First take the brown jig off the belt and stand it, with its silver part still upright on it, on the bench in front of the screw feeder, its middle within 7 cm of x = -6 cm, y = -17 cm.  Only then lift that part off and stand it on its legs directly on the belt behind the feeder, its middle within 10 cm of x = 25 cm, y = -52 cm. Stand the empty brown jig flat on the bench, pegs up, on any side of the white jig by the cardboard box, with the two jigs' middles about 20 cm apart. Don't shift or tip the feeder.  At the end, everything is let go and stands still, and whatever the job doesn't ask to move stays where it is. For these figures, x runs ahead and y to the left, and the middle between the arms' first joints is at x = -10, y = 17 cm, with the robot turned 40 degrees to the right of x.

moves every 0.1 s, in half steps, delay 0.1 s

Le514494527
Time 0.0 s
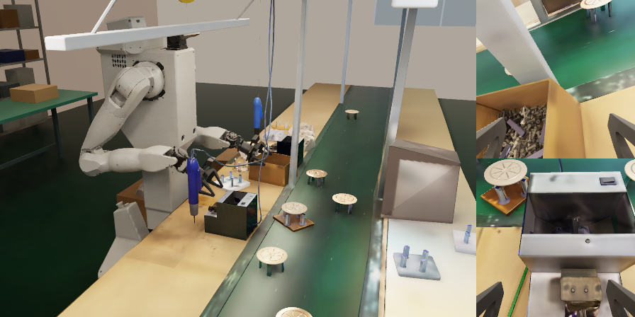C520 R479682651577558473465503406089e338668706 L538687761588538470457533416089e394671828

L496506501e528486554
L497506499e538482569
L501504504e543480572
L501502504e545478566
L498504501e545476565
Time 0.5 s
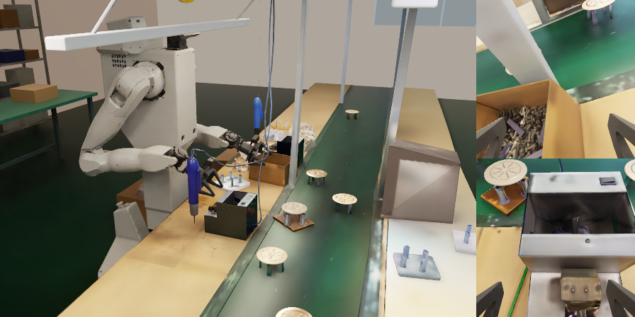C520 R479682651577558473465503406089e338668706 L538687761588537470458533416089e400668838

L499504503e551472569
L498504501e558468571
L502502506e563464573
L501500504e566462570
hold
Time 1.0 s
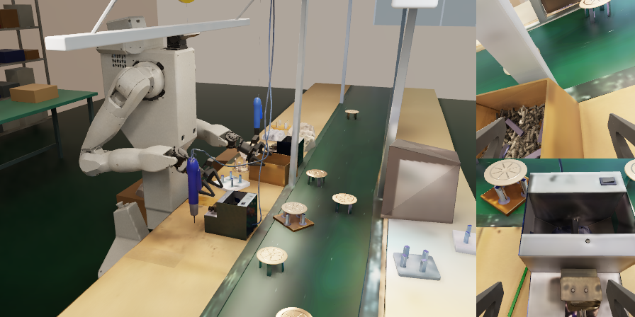C520 R479682651577558473465503406089e338668706 L538687761587538470457533416089e409664849

L497504503
L497504503
L496504501
hold
hold
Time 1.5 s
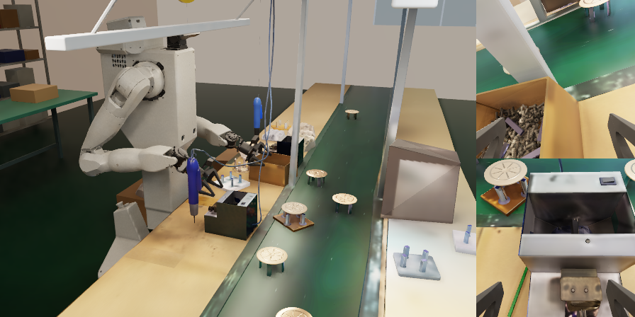C520 R479682651577558473465503406089e338668706 L538688761587539470456533416089e413661854

hold
hold
hold
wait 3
R476498504499498498500 L499500475495502504495
R452498509497496497500 L497498450490502508495
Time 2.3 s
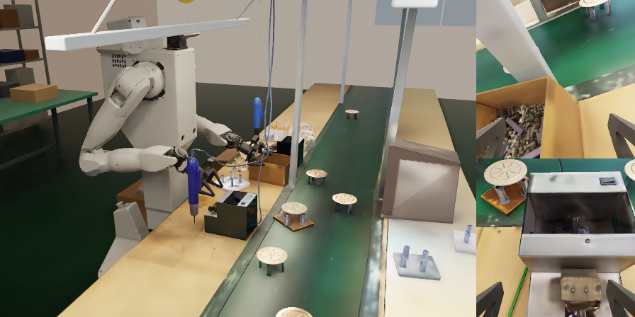C520 R478682651577558473465503406089e336667707 L538688761587539470456533416088e414661854

R430500517 L498494430486502509488
R423500515497496499500 L498494424484502510491
R423496517497494497500e410420509 L497494422484504510495
R449498512 L500496453492502507500
R448500502497496499500 L500498453492502507491
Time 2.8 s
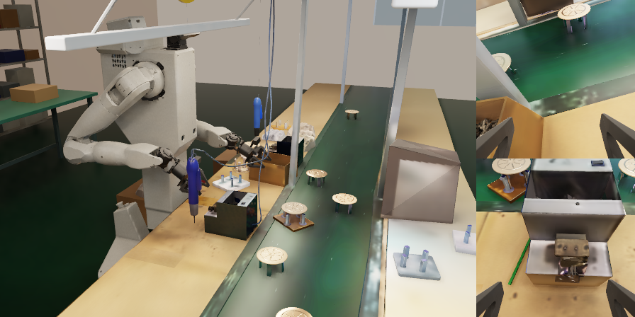C520 R463683655579555474468501405089e320654710 L537686744583541463452520415075e417668844

R443494495498494494500 L497502439491502510491
R426492491496494495500 L494504424489504510496
R443504502e491456586 L499496445491502505500
R450500480499498498500e530482619 L501500449494502506492
R450494463501498496500 L499508439495502508492
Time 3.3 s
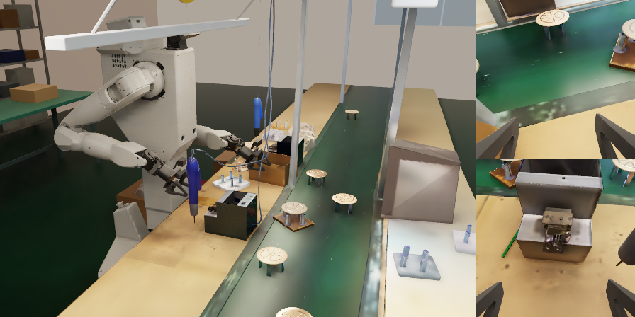C520 R450683653582553478474500403089e311642717 L536686731580543458449511415065e419674833

R439498443499498496500e532496571 L496510425493504509500
R458502460 L497500446492502507500
R471506466500496500500 L499502449494502506494
R467508457502494499500 L500510441496502506494
R456508437498494501500 L499514426496504506500
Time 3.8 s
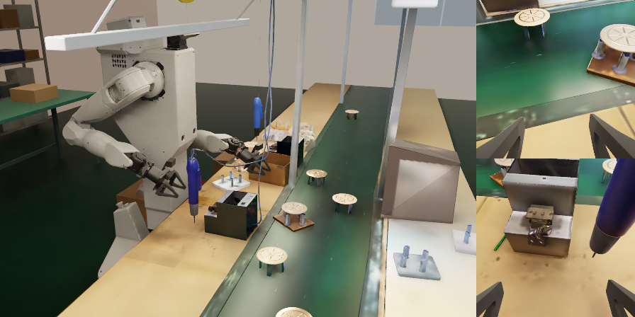C520 R441681644584550481478501403089e316642729 L535688717576546454446504416054e422678822

R472508457 L500506447
R476506464502494499500 L500508447499502503500
R470504453501492497500e508518480 L500516441501502504500
R456508433497492499500e513524478 L500522430501504504500e530510453
R475508454 L501510449e523506470
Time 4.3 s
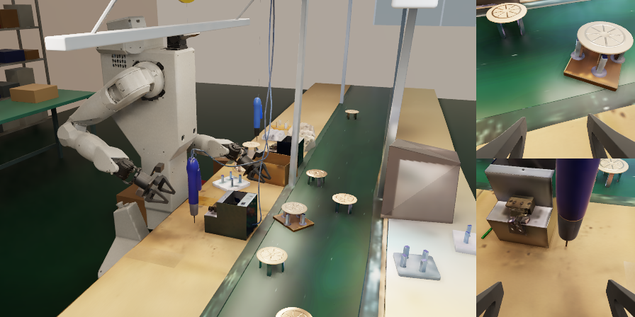C520 R432681631585550485483500401089e314643721 L534692702573548452444501417053e425681812

R478506463502496499500 L501508451498504501493
R474502456501494497500e514524480 L505518445500502500493
R460506438500494500500e521532475 L500524430501504502500
R477506455 L498514448
R487506475499498498500 L505512449500502500500
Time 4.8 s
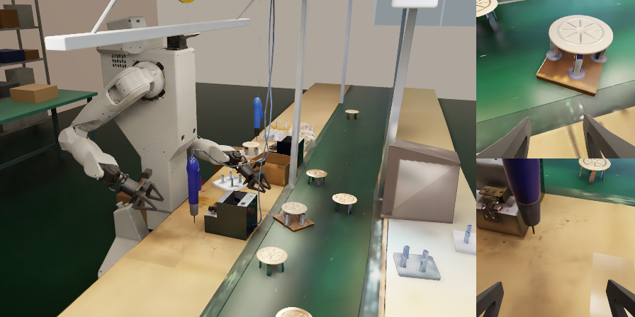C520 R423682618586550488486499401089e316648715 L533698688570550449441500419046e430683802

R488504479e522524496 L514518444500504500500
R481506471500496500500e528530496 L519526440
R488502472 L513518455
R498502490 L512512464500502500494
Re523518511 L518512474500502500494
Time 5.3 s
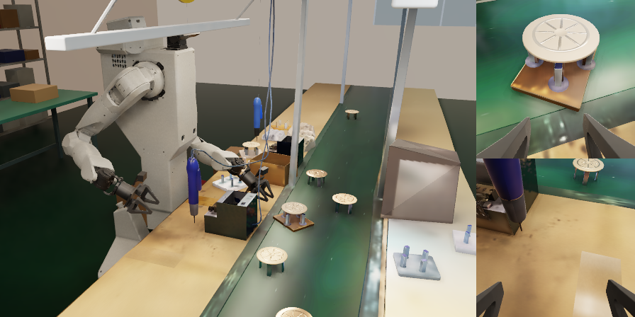C520 R421681613587548489489499401089e321653713 L536703677569551448440500420044e435683793

R498504501e527518516 L522512479
R500504500 L520514484
L514510484
R497504497 L510506488
R495504498e518512508 L510506488
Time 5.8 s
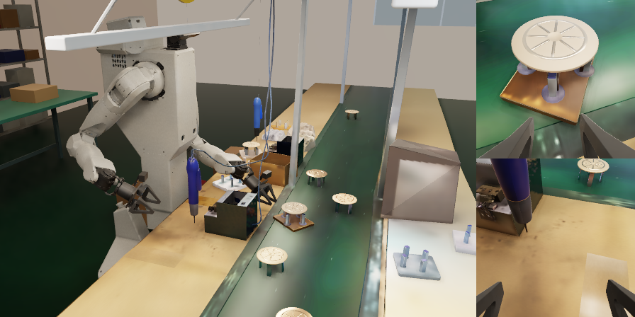C520 R422682614587548491490500401089e324656716 L539705672569551448439500421040e438683789

Re523514511 L510506488
L510508488
R503500503 L507504491
L504502494
L501498496
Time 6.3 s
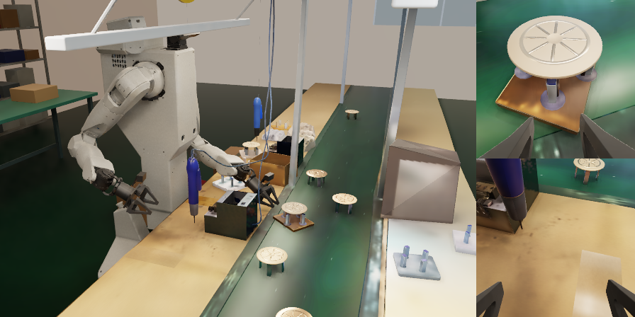C520 R420682613587549490489499401089e326657716 L542707671569550448439500420040e440683787

hold
hold
hold
hold
hold
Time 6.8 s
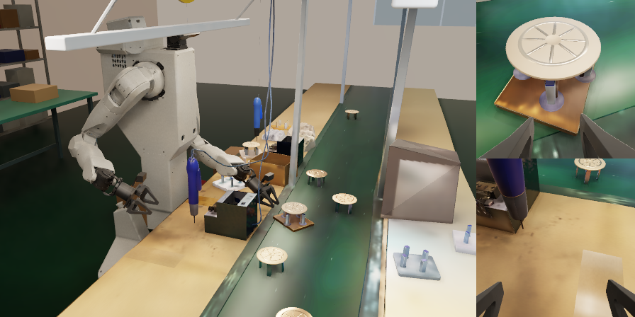C520 R420682613587549490489499401089e326657716 L542707670569550448439500421040e441683787

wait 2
L518516496500506500500
L533530492500512500500
L545526488501508497500
L546516487501504497500
L536510481500502500494
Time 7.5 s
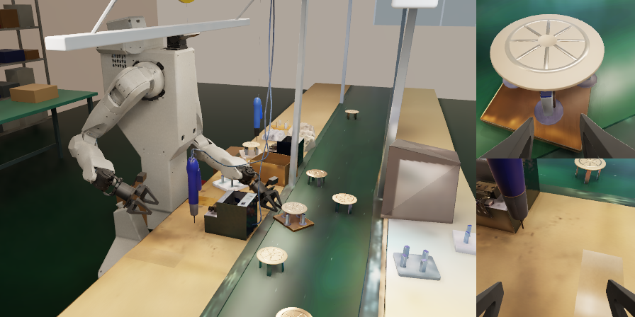C520 R420682613587549490489499401089e326657716 L547711667565550443434500425040e446682785

L529506481500500500494
L516500486500500500486
L504496492498500501489
L500498500498500501494
hold
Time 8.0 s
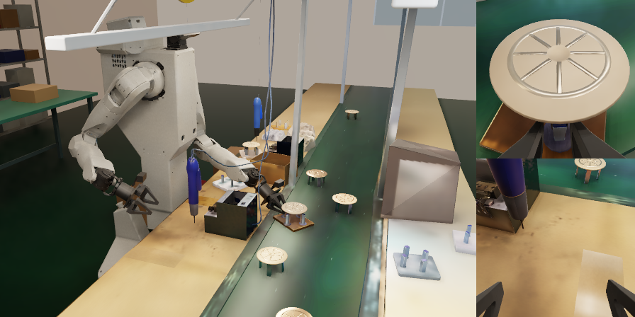C520 R420682613587549490489499401089e326657716 L552712665565550444434501425023e451681782

hold
hold
L500502500500500500477
L500502500500500500477
L501500502500500500490
L501500502500500500491
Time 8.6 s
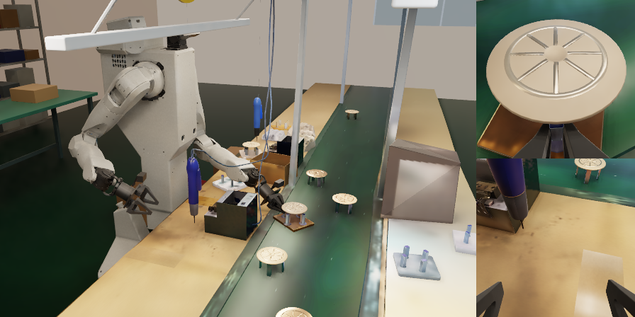C520 R420682613587549490489499401089e326657716 L552712664565550443434501425010e451681782

L500500500500500500491
L500482500
L500464500
L499450498
L503438497
L509448497496498495491
L513456495495498493491
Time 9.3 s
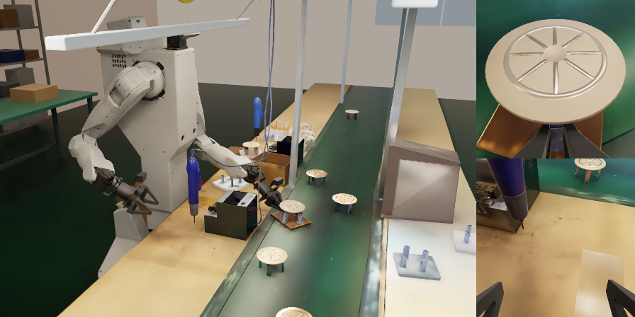C520 R420682613587549490489499401089e326657716 L549710666562554444433500426010e450681783

L511470494495500493491
L510472492496500495491
L510472492495500493491
L510472492495500493491
L508474493496500495491
L504482494
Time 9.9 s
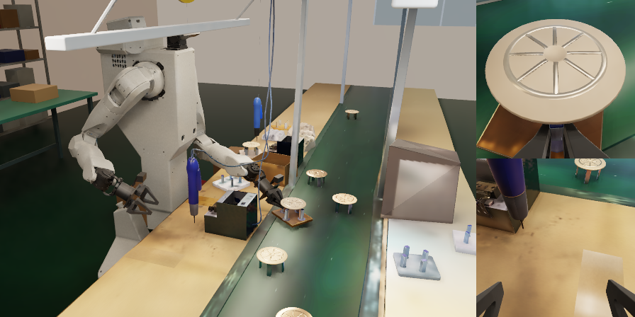C520 R420682613587549490489499401089e326657716 L550707665564552444434501425010e450681783

L503492497
hold
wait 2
L483498517500506500491
L466496536500514500491
L449496548500522500491
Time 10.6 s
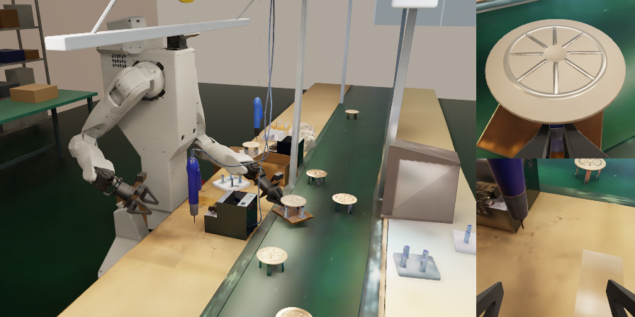C520 R420682613587549490489499401089e326657716 L549703665563550441432500427010e451681786

L447510564503522501491
L448514568504520501491
L443508559504524501491
L436504553503528501491
L444498544501526502491
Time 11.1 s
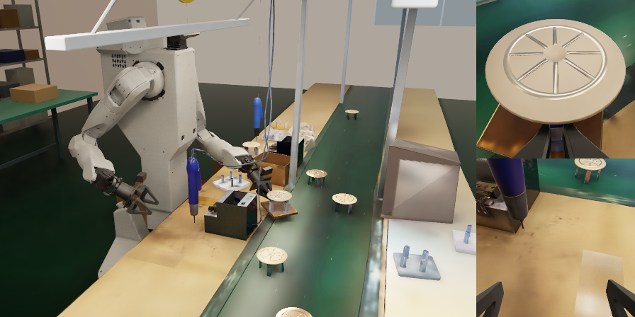C520 R420682613587549490489499401089e326657716 L536703678550551430418501442010e450680807

L443502542501526502491
L439504543501528502491
L449504536500524500491
L447504534502524499491
L442504534503528501491
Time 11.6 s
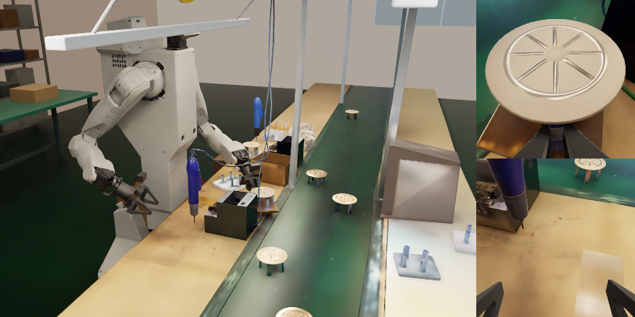C520 R420682613587549490489499401089e326657716 L522703686532551420407501463010e452674825

L450498527499524503491
L453500530500524500491
L450504533502526499491
L451500524501524502491
L452500526501524502491
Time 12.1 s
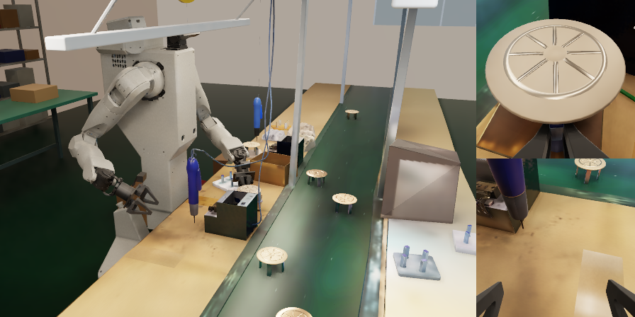C520 R420682613587549490489499401089e326657716 L508702691512551415401501487010e456669837

L448504534500526500491
L456496525499522503491
L449498525501524502491
L444504527503528501491
L454498519501524502491
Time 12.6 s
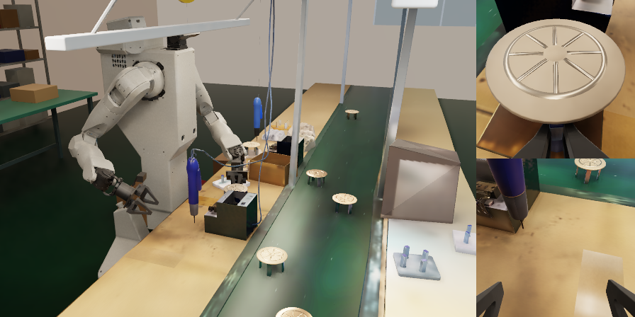C520 R420682613587549490489499401089e326657716 L495703697494551415400501508010e460663845

L452498515499522503491
L445500513500528500491
L455500510501522504491
L456498501501522504491
L444500493499526503491
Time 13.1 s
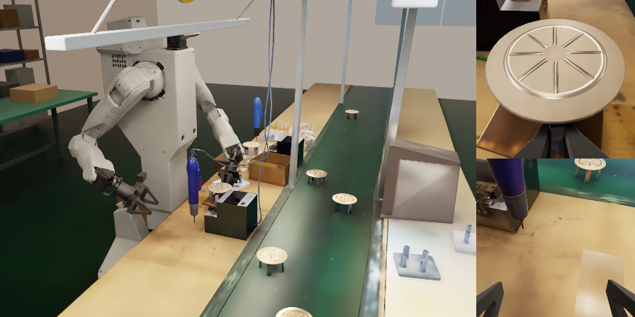C520 R420682613587549490489499401089e326657716 L482704700474552419405501531010e464660847

L455498493499522503491
L456500478499518504491
L449504465501522504491
L450502461499522503491
L456496448498518505491
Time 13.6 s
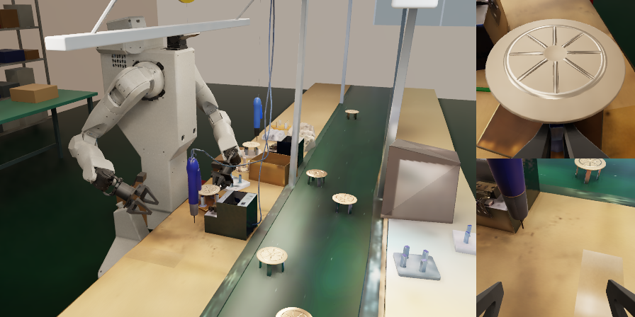C520 R420682613587549490489499401089e326657716 L469705696457553427414501551010e467662841

L461500440499516504491
L465504432501516504491
L477498455499508504491
L477496453499508504491
L470504447501510504491
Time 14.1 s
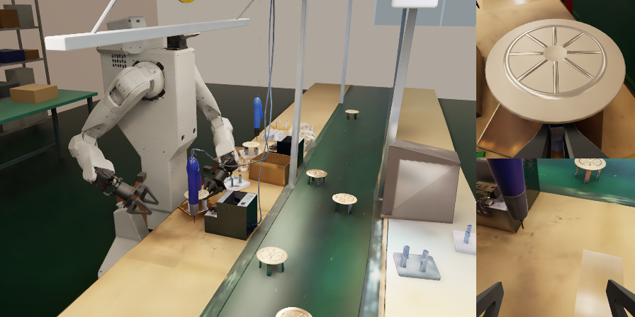C520 R420682613587549490489499401089e326657716 L460705683447551432422502562010e470668826

L469512439503514503491
L473496450500508506491
L477494453498508507491
L479506459499506504491
L479516461504506505491
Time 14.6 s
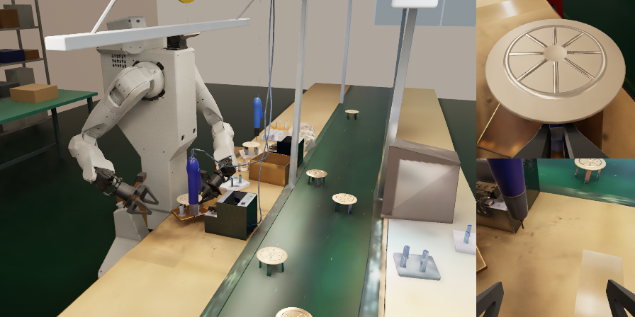C520 R420682613587549490489499401089e326657716 L455707671441552437428502569010e472671813

L478510463502506506491
L481498471500504506491
L489504483
L495514491
L496520495
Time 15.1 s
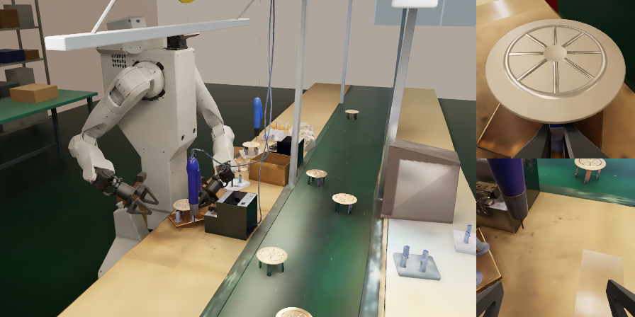C520 R420682613587549490489499401089e326657716 L452709665439552440431502572010e473672805

L494518496
L492512495
L492514495
L492518496
L494518500503498503525
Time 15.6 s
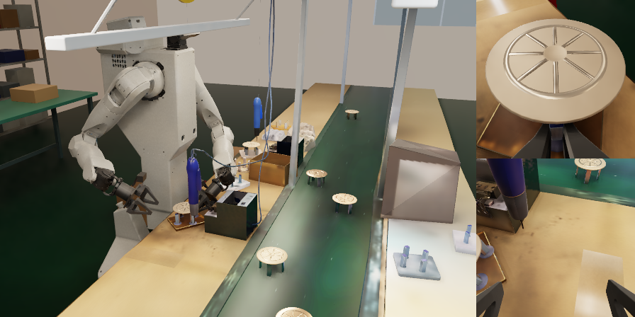C520 R420682613587549490489499401089e326657716 L452712663438551440431502573010e472673804

L496514501505498502525
L497514503505498502520
L500516506506498504500
L499518509508498504500
L499518509507496502500
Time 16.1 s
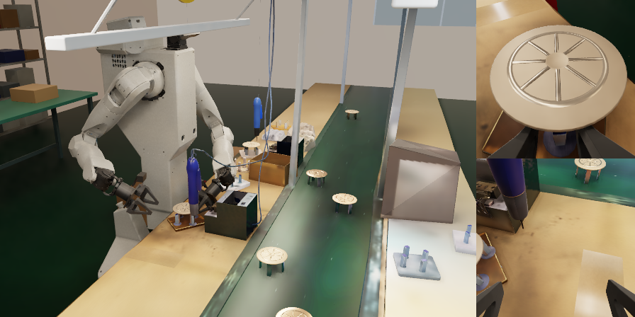C520 R420682613587549490489499401089e326657716 L451711662438550439432503573032e472673803

L498514507
L500510506
L499506504
L499504503
hold
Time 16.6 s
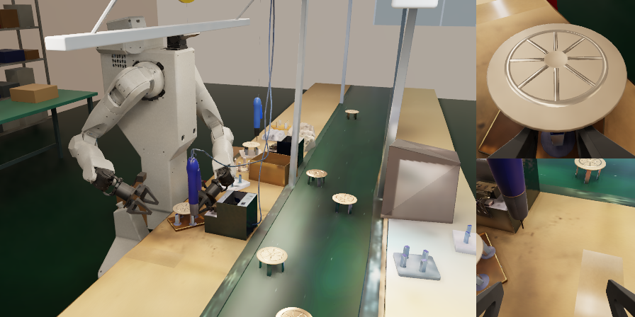C520 R420682613587549490489499401089e326657716 L451712662438550440431502572032e472673803

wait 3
L515492512498496505500
L529484526493492509500
L530476540488486513500
L525470551484482514500
L492464550481482518507
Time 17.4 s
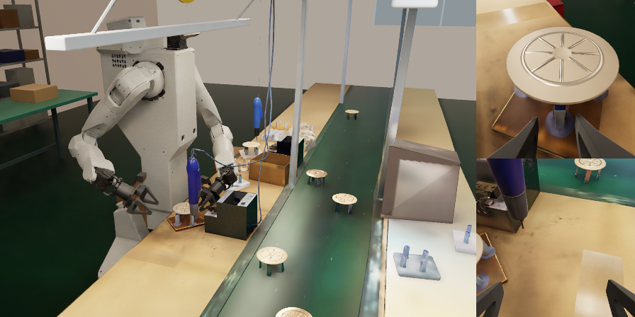C520 R420682613587549490489499401089e326657716 L456708666440542432426501567032e469673810

L471464544479484518507
L464470534482488515506
L472474527485488512500
L488484515514482539500
L499490504542478570500
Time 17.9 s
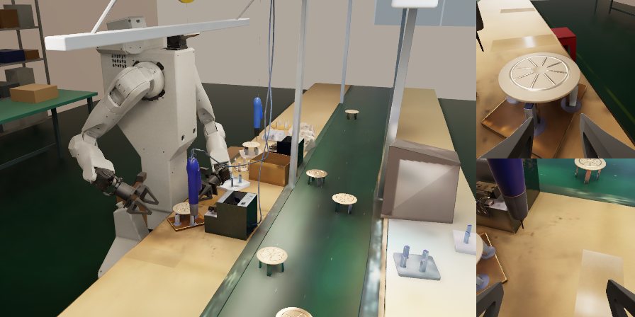C520 R420682613587549490489499401089e326657716 L451701675445524420417495556040e458673824

L498500501557478586500
L492496496559476591500
L488498496561474593500
L485500499563474596500
L482496498560474595500
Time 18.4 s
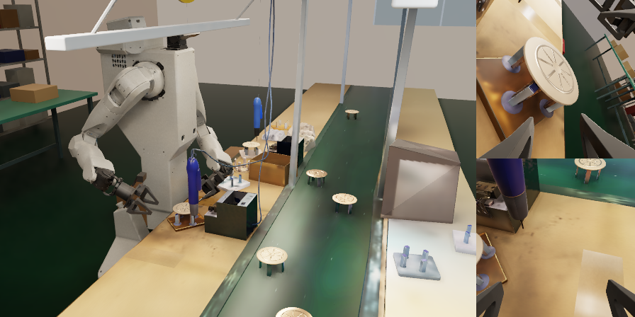C520 R420682613587549490489499401089e326657716 L454700676446525419440421515040e445677822

L480496497560474600500e490502497
L475502494543478578500e515496512
L484510497533480561500e519492518
L482512498522484543500e529490521
L476514494512488528500
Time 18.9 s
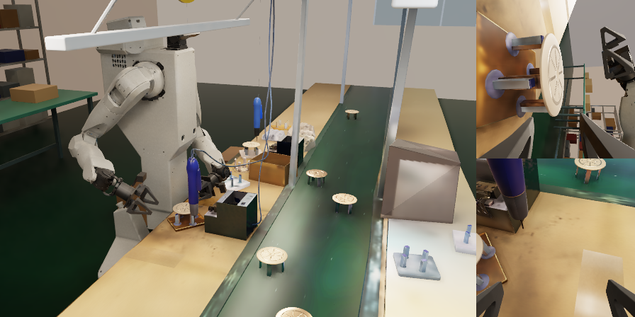C520 R420682613587549490489499401089e326657716 L450699673449520416482402488040e438679819

L488512496503492508500
L500510494499490498500e529492515
L497504492498492501500e544488516
L499504496498496501500
L515502495497490499500
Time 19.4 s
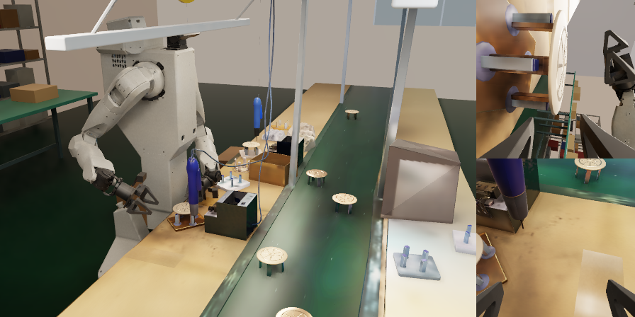C520 R420682613587549490489499401089e326657716 L443702671452518414492402484040e443678822

L504504492496492499500
L497504497e515496505
L497504499e519496506
L504498501
L519496499
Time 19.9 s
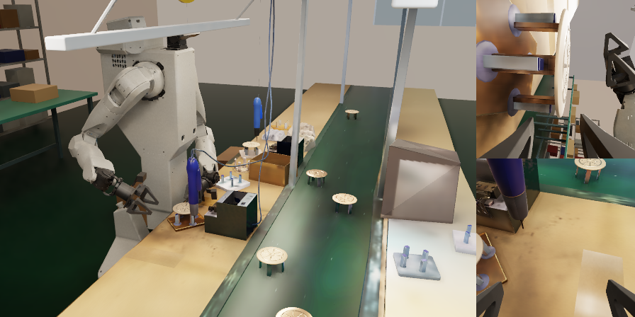C520 R420682613587549490489499401089e326657716 L442703670455517413492401485040e444677823

L511498500
L502498499
hold
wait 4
L495500485491500505500
L492498471482500509500
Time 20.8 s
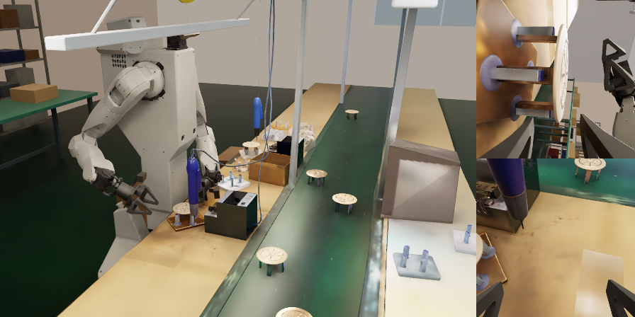C520 R420682613587549490489499401089e326657716 L445702670456515412492401487040e445677823

L490508467488500507495
L485502465495500504495
L490496478498500501461e509502484
L497494491498500501464e513500495
L503498497499500498479
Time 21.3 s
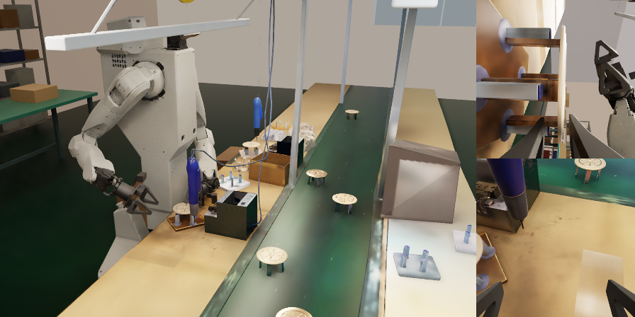C520 R420682613587549490489499401089e326657716 L442703664455506411497400494013e444679818

L506506500501498497495
L504502501500500500495
L504502501502500499495
L502490499500500500495
L501478497
L501466497498498501495
L501454497
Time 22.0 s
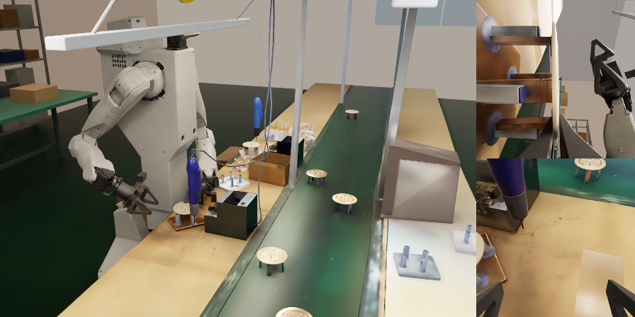C520 R420682613587549490489499401089e326657716 L442701664455507411496400493005e446678818

L499440496e515496507
L496434495e519496506
L499434496
L497438497
L497458497
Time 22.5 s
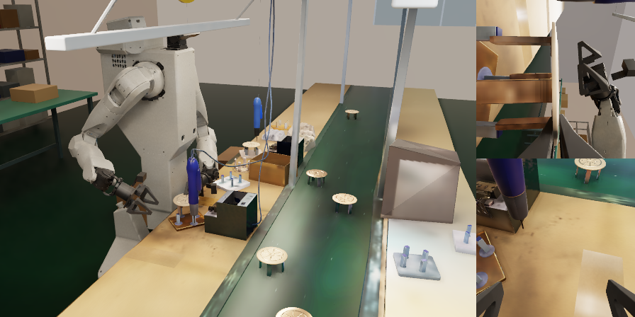C520 R420682613587549490489499401089e326657716 L442691664456508411496400493005e447678820

L497476497
L497490499
L497490499
L497492499
L499492498
L498494501
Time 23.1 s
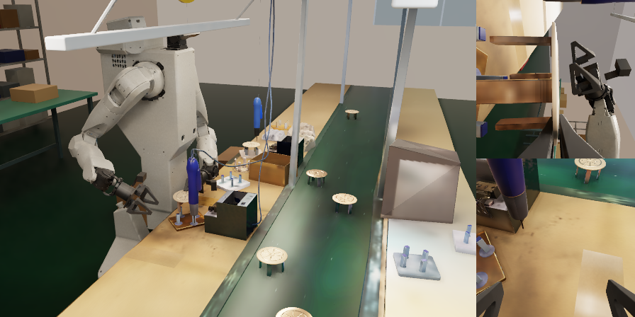C520 R420682613587549490489499401089e326657716 L442688664456507410497400493005e448677820

L498496501
hold
hold
hold
L512500521
L526500542502500499495
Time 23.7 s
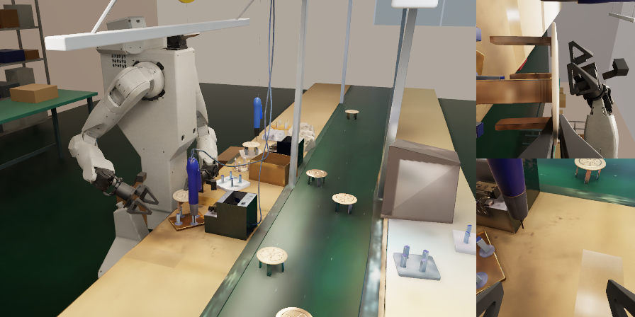C520 R420682613587549490489499401089e326657716 L442687664456506410497400494005e448677821

L536498559
L542510570505500496496
L540510570506502498496e535464566
L522504543e530474542
L530504542503500497495
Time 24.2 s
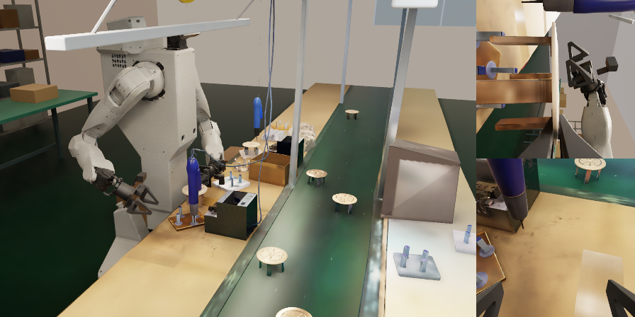C520 R420682613587549490489499401089e326657716 L451686677456508410497400493005e453672832

L539502550
L541498560504498499495
L533506543
L541512536506496498496e529472532
L553510534504496499496e534470530
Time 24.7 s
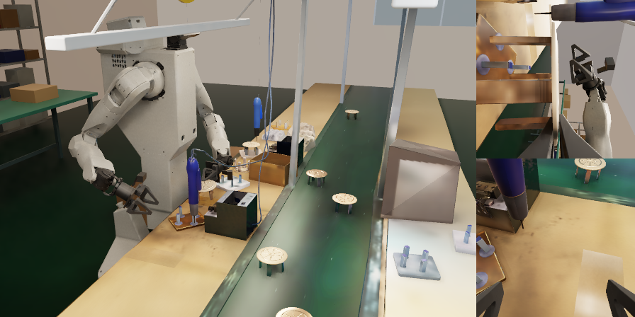C520 R420682613587549490489499401089e326657716 L460687688458511410495401490005e458665842

L567502537501494497495
L554504525502494495495
L554510514504494499495
L562514505504492501495
L574508499502488499496
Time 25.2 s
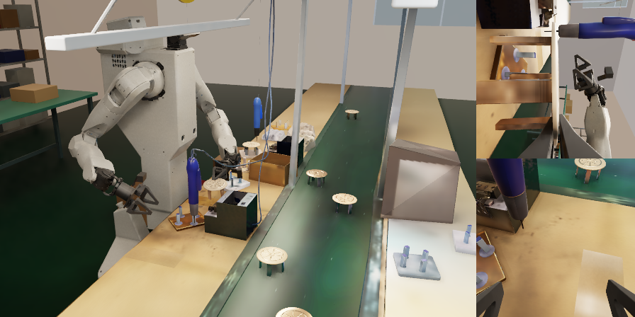C520 R420682613587549490489499401089e326657716 L472688694462513408495401488005e463660847

L555502499501492497496
L552504490501492497496e526494490
L559506481500490500496e527500482
L577508476502486499496
L558500483499490498495
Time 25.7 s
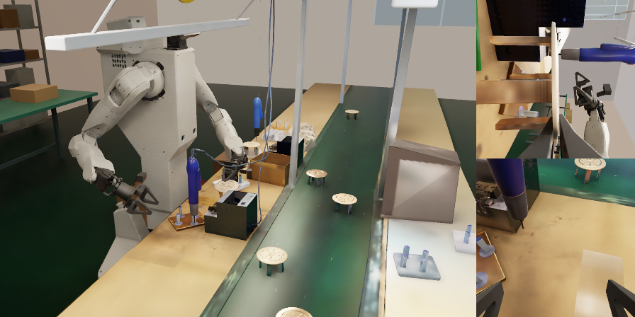C520 R420682613587549490489499401089e326657716 L485689692469513406496401487005e468660844

L552504479501490497495
L557506475500490500496
L569508467500488500496
L551502477499490498496
L554502478501490497496
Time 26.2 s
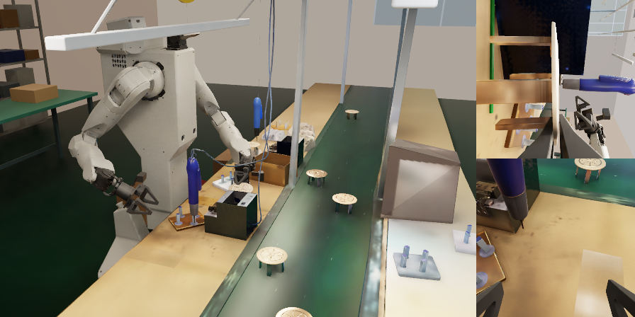C520 R420682613587549490489499401089e326657716 L500690687478514403497401487005e471662838

L557504475500490500495
L571506468500488500495
L553502476500490500496
L554502478502490499496
L557502475500490500496
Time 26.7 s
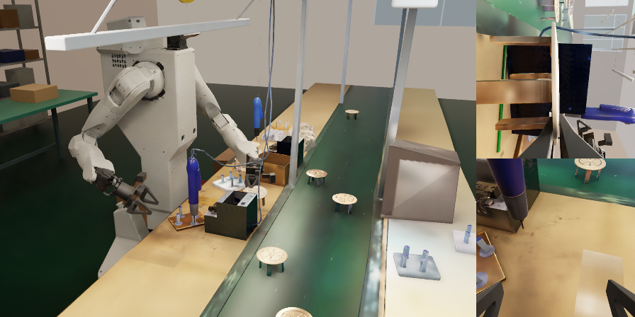C520 R420682613587549490489499401089e326657716 L513692682487514402498401486005e473664831

L571506468502488499496e505520449
L553502476499490498496e498518460
L545504471500490500496
L544508463500492500496
L558510455500490500496
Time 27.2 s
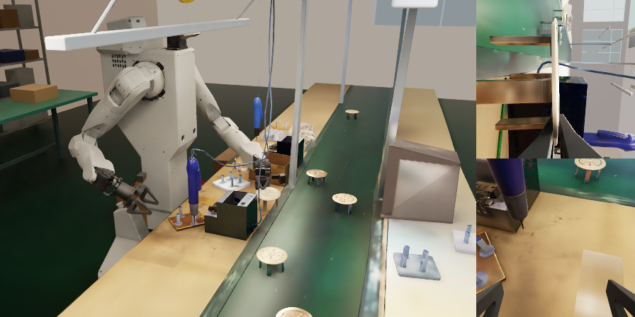C520 R420682613587549490489499401089e326657716 L527692676495514401499401486005e475667822

L545500467500492500496
L544498463499490498496e501514449
L544500450499490498495e498516435
L547508436498490501496
L526508454501494502496
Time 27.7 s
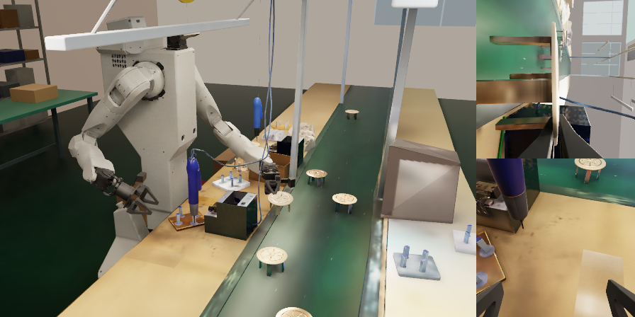C520 R420682613587549490489499401089e326657716 L539694666504514401499401486005e476670810

L521504452500494500496
L518502438497494499496
L528506426497492499496
L516500445
L501496444
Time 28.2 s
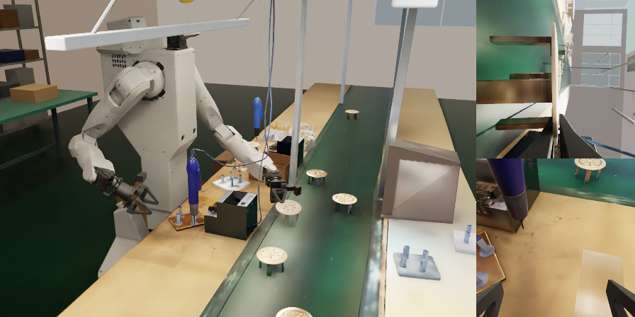C520 R420682613587549490489499401089e326657716 L545697654510514401501401486005e478671795

L497500433497498499495
L502508425e493502422
L498502443e490502442
L489498440496498501496
L491500433
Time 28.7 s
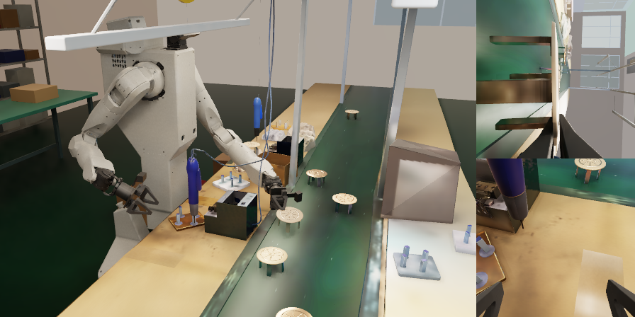C520 R420682613587549490489499401089e326657716 L544697639511512401501401488005e478671781

L495504423497498499496
L495502446
L492502450
L494506449497498499496
L499514449
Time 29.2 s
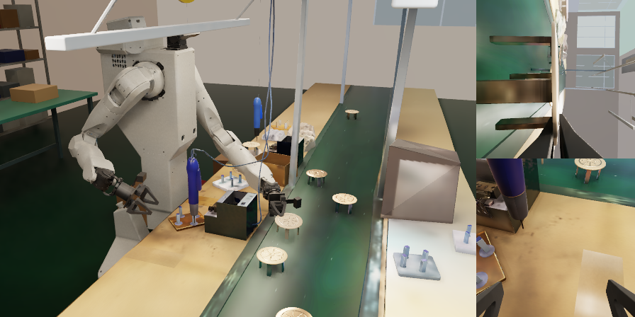C520 R420682613587549490489499401089e326657716 L543699626512510401501400490005e477669769

L495510457
L494504470
L498508482
L500514489
L502518493
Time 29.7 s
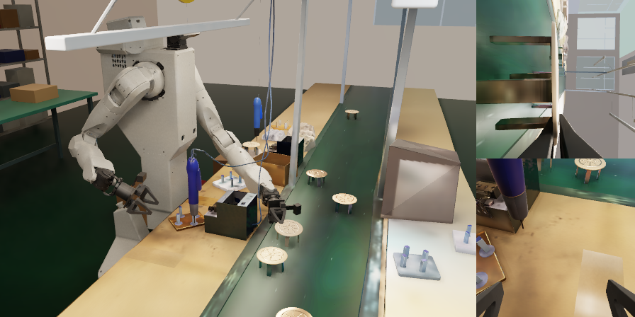C520 R420682613587549490489499401089e326657716 L542702619512509401501400491005e477667760

L500516494
L500516494
L497516492
L497518491
L496512495500500500540
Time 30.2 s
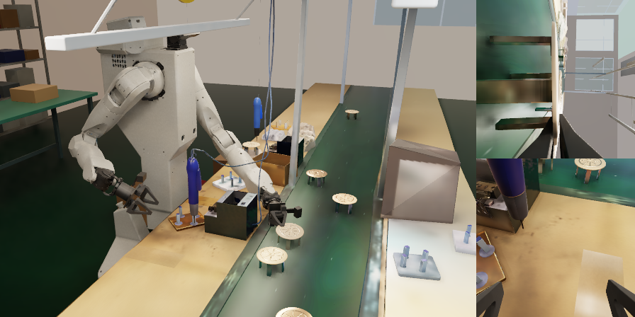C520 R420682613587549490489499401089e326657716 L542704618513508401501400492005e477666758

L499510498502500499540
L500510500504500501538e508496504
L500510500504500501518
L501508504502500499506
L504510505
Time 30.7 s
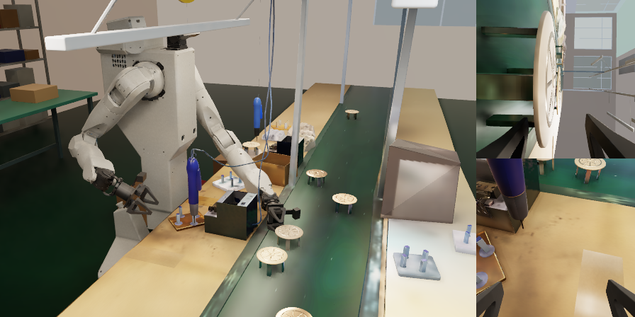C520 R420682613587549490489499401089e326657716 L541704616512507401501400493050e478665756

L501510502
L500506500
hold
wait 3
L496500525
L492500550
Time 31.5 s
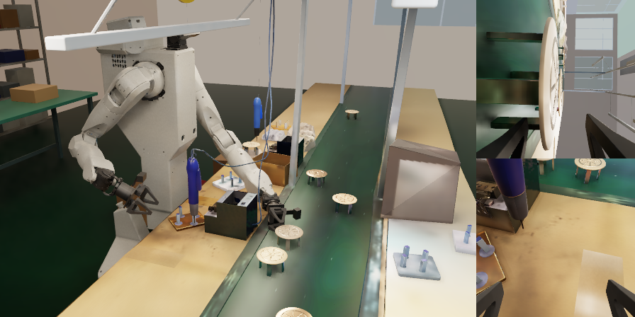C520 R420682613587549490489499401089e326657716 L541705616513508401500400492050e478665758

L491504574
L493516586
L495518585504498501500
L495502580508502493500
L496486576509506488500
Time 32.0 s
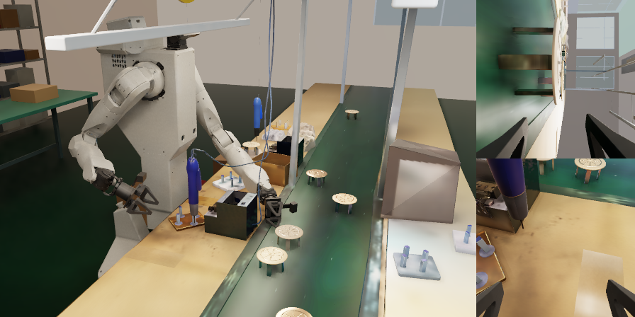C520 R420682613587549490489499401089e326657716 L539705632512510401499400490050e476671774

L498476575509508484500
L501486551507504489500e497504550
L499490551509506488500e497502550
L490490559510508488500
L477478566511514483500
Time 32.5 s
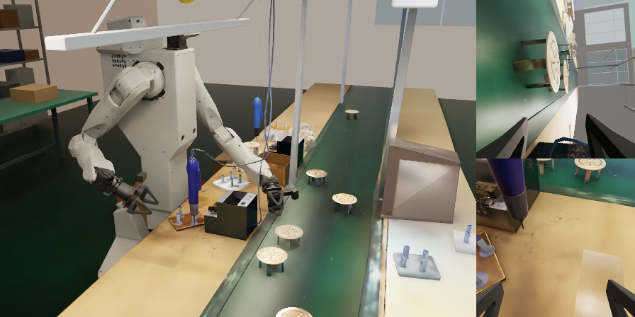C520 R420682613587549490489499401089e326657716 L540700647510515402488402484050e477671791

L498486552509506488500
L496492555511508483496
L482490562513514478500
L479480548508514482500
L476484545508516482500
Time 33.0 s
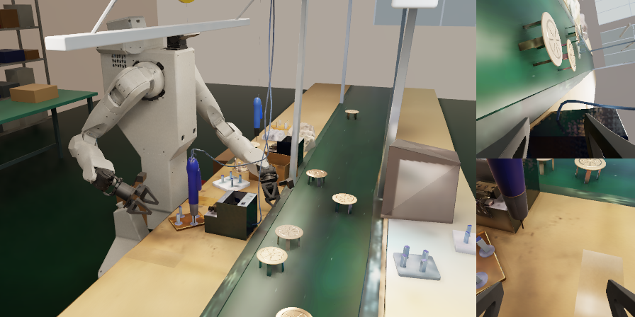C520 R420682613587549490489499401089e326657716 L535696659503523403472407478047e480669806

L469494550513518476500
L451494547513524472500e508480557
L448492544511526472500e508480550
L445498535511526472500
L441500530509526473500
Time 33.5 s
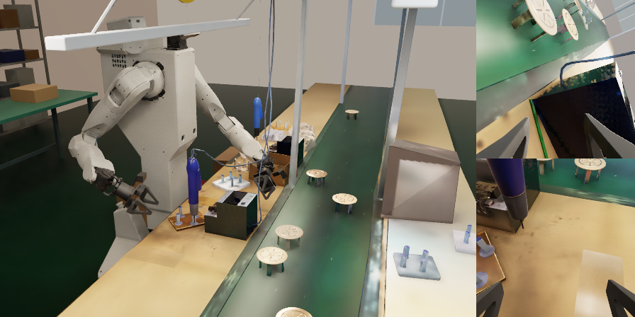C520 R420682613587549490489499401089e326657716 L526694670492532406448418476047e483664818

L440498528508526474500
L449496529508526474500
L449498529507528472500
L449498529505528473500
L448496527506526475495
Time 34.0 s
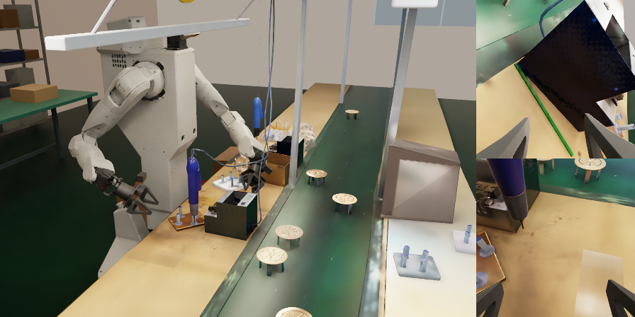C520 R420682613587549490489499401089e326657716 L511695676479542412425435487047e487658826

L448496527506526475495
L446496526504528475500
L448496525504530475500
L451498522503530473500
L452498520501530474500
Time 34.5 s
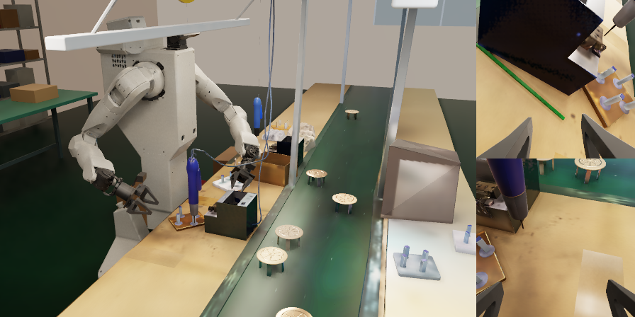C520 R420682613587549490489499401089e326657716 L496695682468551420411454506042e491652831

L452496513500528477500
L450498510500528477500
L449500501500530477500
L447500496499532479500
L451500488499532479500e518500468
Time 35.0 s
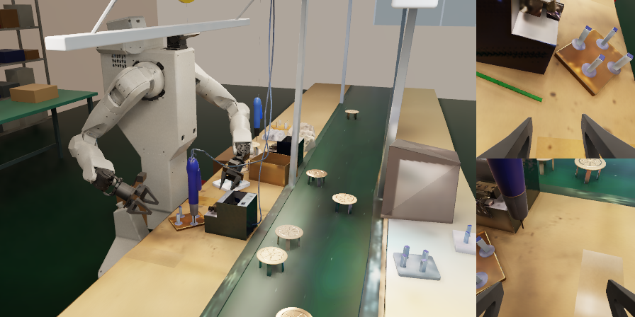C520 R420682613587549490489499401089e326657716 L483697686460560431408473529042e496648830

L449502478496532478500e517504460
L443504465495534481500
L441510462498534482500
L454504455496530484500
L466504459495524487500
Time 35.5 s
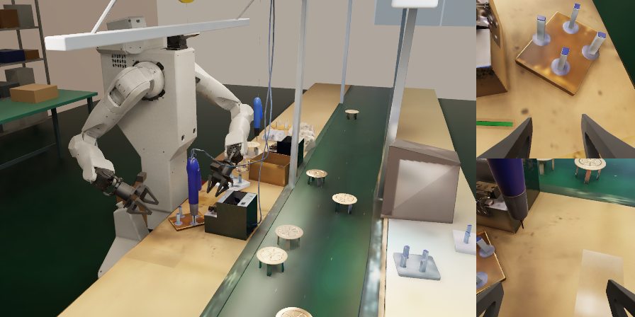C520 R420682613587549490489499401089e326657716 L469700681452567443418489556042e501648820

L475504466496520489500
L484504478497514492500
L484504485500510494500
L486504486501510496500
L486504486499510496500
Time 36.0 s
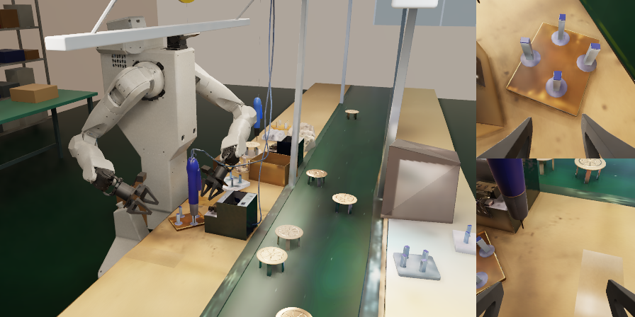C520 R420682613587549490489499401089e326657716 L463701674450569448426497567042e505648810

L491504488499508496500e494510483
L487500488499508496500e492512484
L485504488499506496500
L485506488499506496500
L489504493
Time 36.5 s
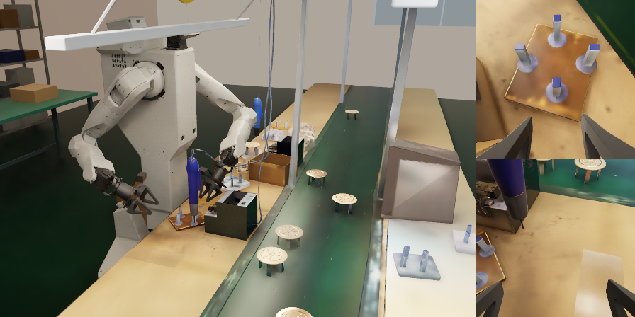C520 R420682613587549490489499401089e326657716 L461702672450571450430501572042e505649806

L494500496
hold
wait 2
L495516491
L488534483
L480540475500500500494
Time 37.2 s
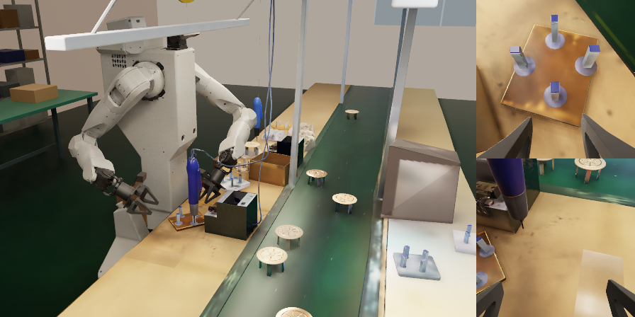C520 R420682613587549490489499401089e326657716 L460704670449571451431501572042e504650804

L470542475501500502494
L470530475501500502495e468534476
L475520477e469532479
L472514482
L475516484
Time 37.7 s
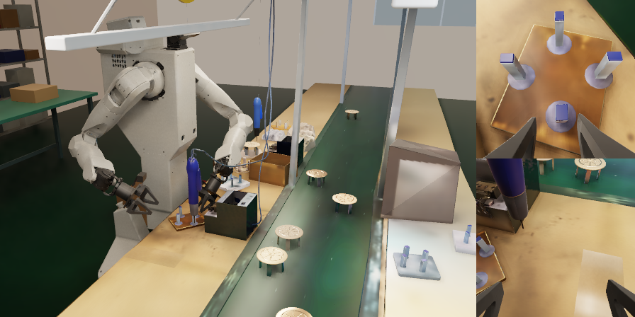C520 R420682613587549490489499401089e326657716 L455711664449571451431501573036e499656798

L488510490500500500487
L494504496500500500487
L498502501500498500494
hold
hold
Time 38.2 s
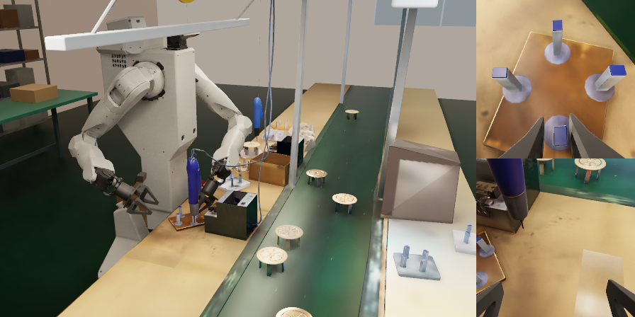C520 R420682613587549490489499401089e326657716 L452712662449570451432501573022e498657795

hold
L500500500500500500477
L500500500500500500477
L500500500500500500490
L502500499500500500491
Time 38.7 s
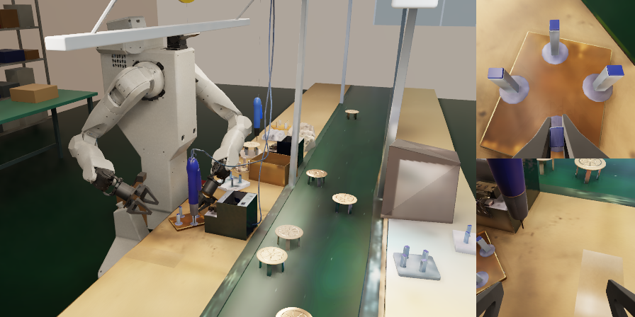C520 R420682613587549490489499401089e326657716 L452712662449570451432501573010e498657796

L502500499500500500491
L502482499
L500464500
L501454502
L501440497
L502452493e503498501
L500474494e498502501
L496490495
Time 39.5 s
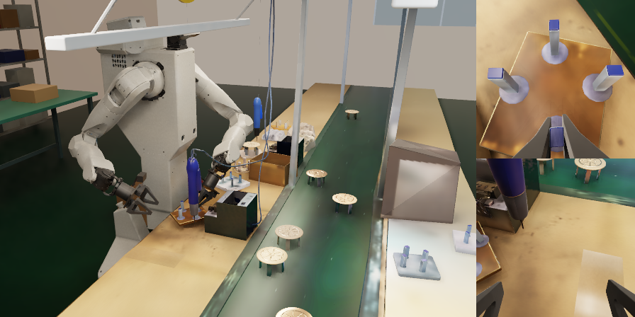C520 R420682613587549490489499401089e326657716 L455705663451573452430501572010e500655797

L489494500
L491492499
L493490498
L496490495
L497492497
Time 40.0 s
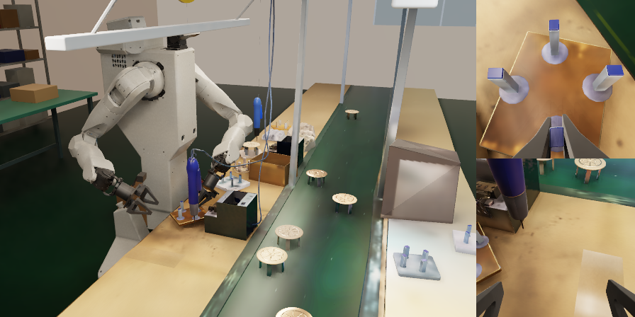C520 R420682613587549490489499401089e326657716 L454706664450572452430500572010e499656797

L497494499
L499496498
hold
hold
hold
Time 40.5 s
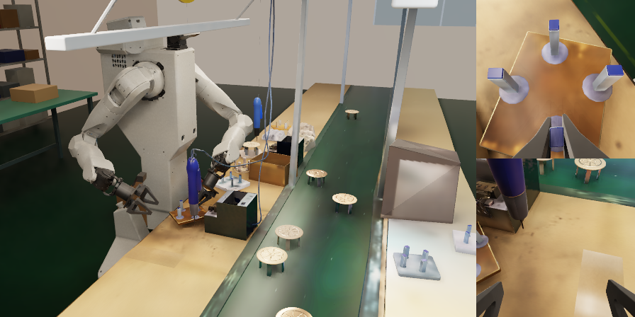C520 R420682613587549490489499401089e326657716 L453705663450572452431500572010e499656798

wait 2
L506500521500496500491
L513500542500492500491
L519500565500488500491
L529512581504484499491
L527514580504486501491
L522508577503488501491
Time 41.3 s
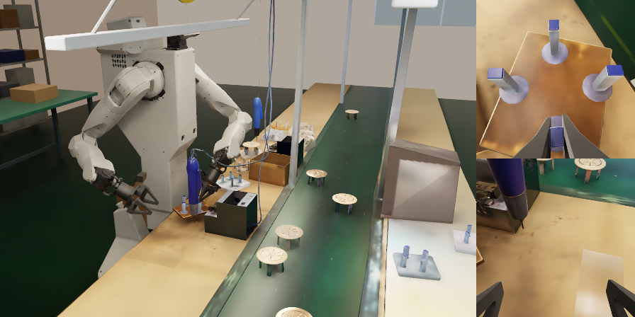C520 R420682613587549490489499401089e326657716 L457703674453571448426501567010e498654810

L524506577502486499491
L520500573500486500491
L524506577501486502491
L528510577502484499491
L529510575502482499491
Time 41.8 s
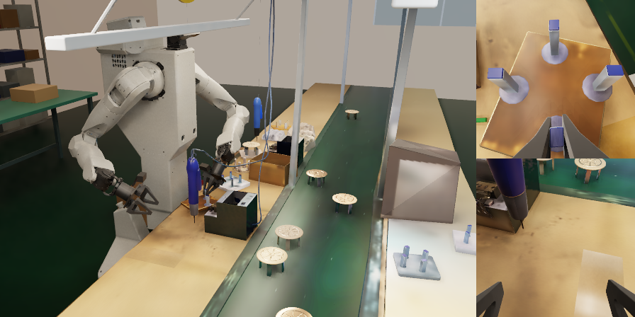C520 R420682613587549490489499401089e326657716 L463704691460571443419501558010e494650830

L529512575503482501491
L534516575503480501491
L535516572502480499491e460474576
L532518565502482499491e461476567
L525522557500484500491
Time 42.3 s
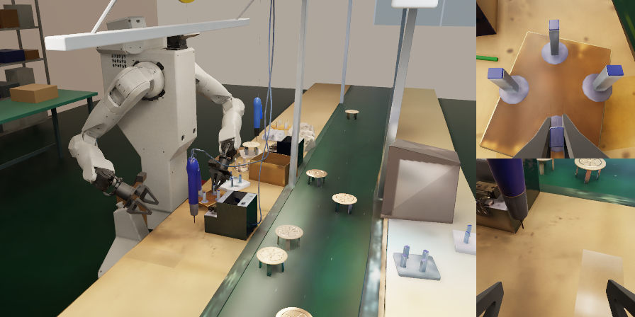C520 R420682613587549490489499401089e326657716 L472705707470571437410501544010e488644847

L516524550503486501491
L516516537501490502491
L515508524500492500491
L510512516
L504520511
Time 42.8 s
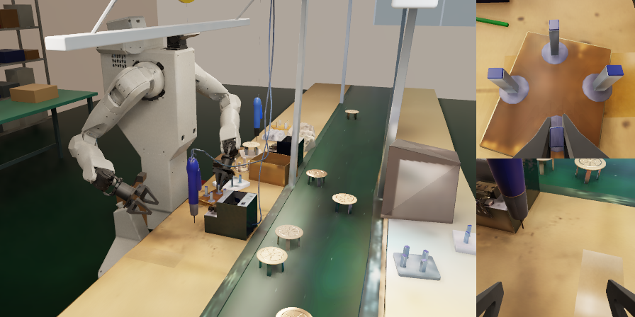C520 R420682613587549490489499401089e326657716 L476709715475571434407500536010e483640856

L502522510
L502522510
L501520508
L500518506
L500518506
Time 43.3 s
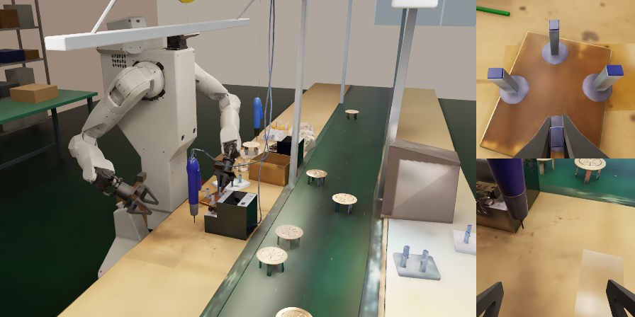C520 R420682613587549490489499401089e326657716 L478712717475571434406500535010e482640856

L498516507
L498514507
L498510507
L498510505
L498510505
L498510507
L499506504
L499506503
L499504503
L499504503
L499504503
L499504503
L499504503
hold
L499504503
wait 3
L499502503502500499527
L499502503502500499527
L500500500500500500521
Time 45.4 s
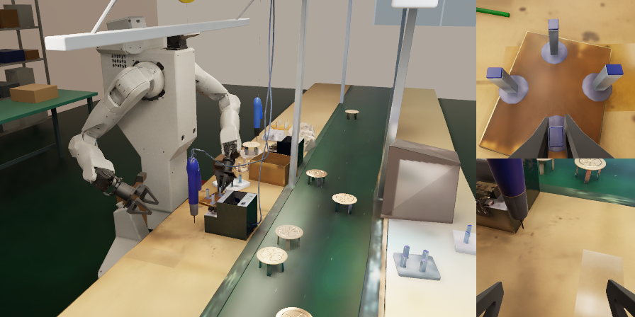C520 R420682613587549490489499401089e326657716 L477713717475570434406500535022e482641856

L505494496
L507494495
L505494496
L503494497
L506476511500498500506
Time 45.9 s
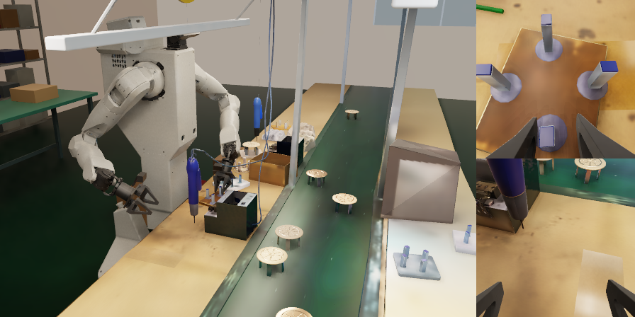C520 R420682613587549490489499401089e326657716 L476714717475571434407500536034e482640857

L509458520500498500506
L515430535500500500512
L523418551501500497509
L523422551501500497510
L516436543502500499507
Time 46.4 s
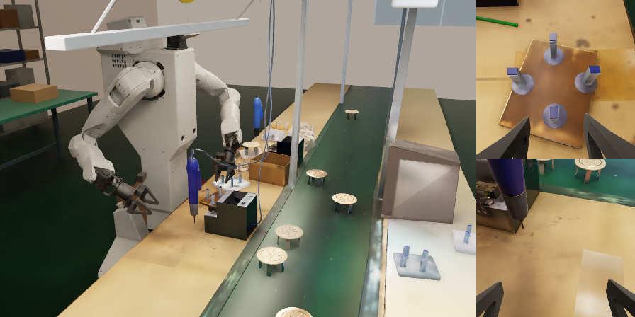C520 R420682613587549490489499401089e326657716 L480700723476570433406501535048e482633863

L507466525
L502490510
L496500501
L494500502
L496500501
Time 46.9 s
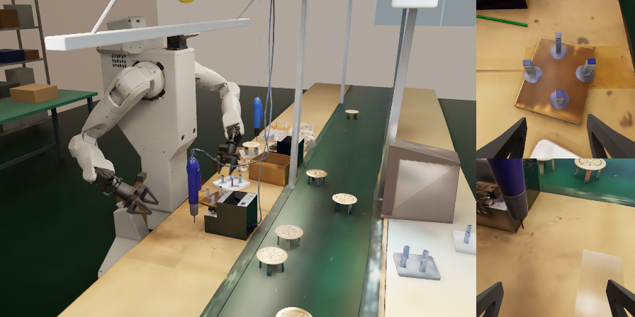C520 R420682613587549490489499401089e326657716 L483694727477571433406502534052e482626868

L496500501
hold
hold
hold
hold
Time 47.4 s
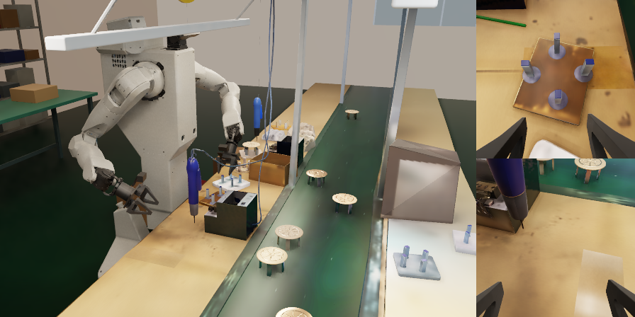C520 R420682613587549490489499401089e326657716 L482693727477571434406501534052e482626868

hold
hold
hold
hold
hold
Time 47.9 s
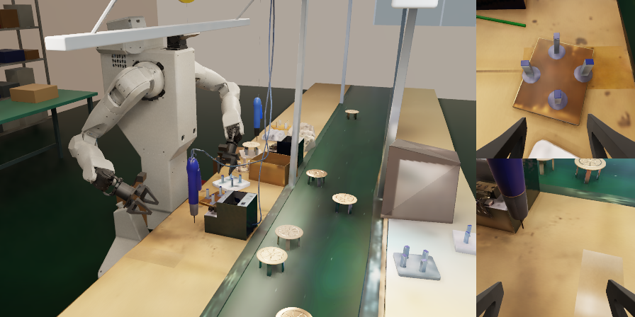C520 R420682613587549490489499401089e326657716 L482693727477571434406501534052e482626868

done
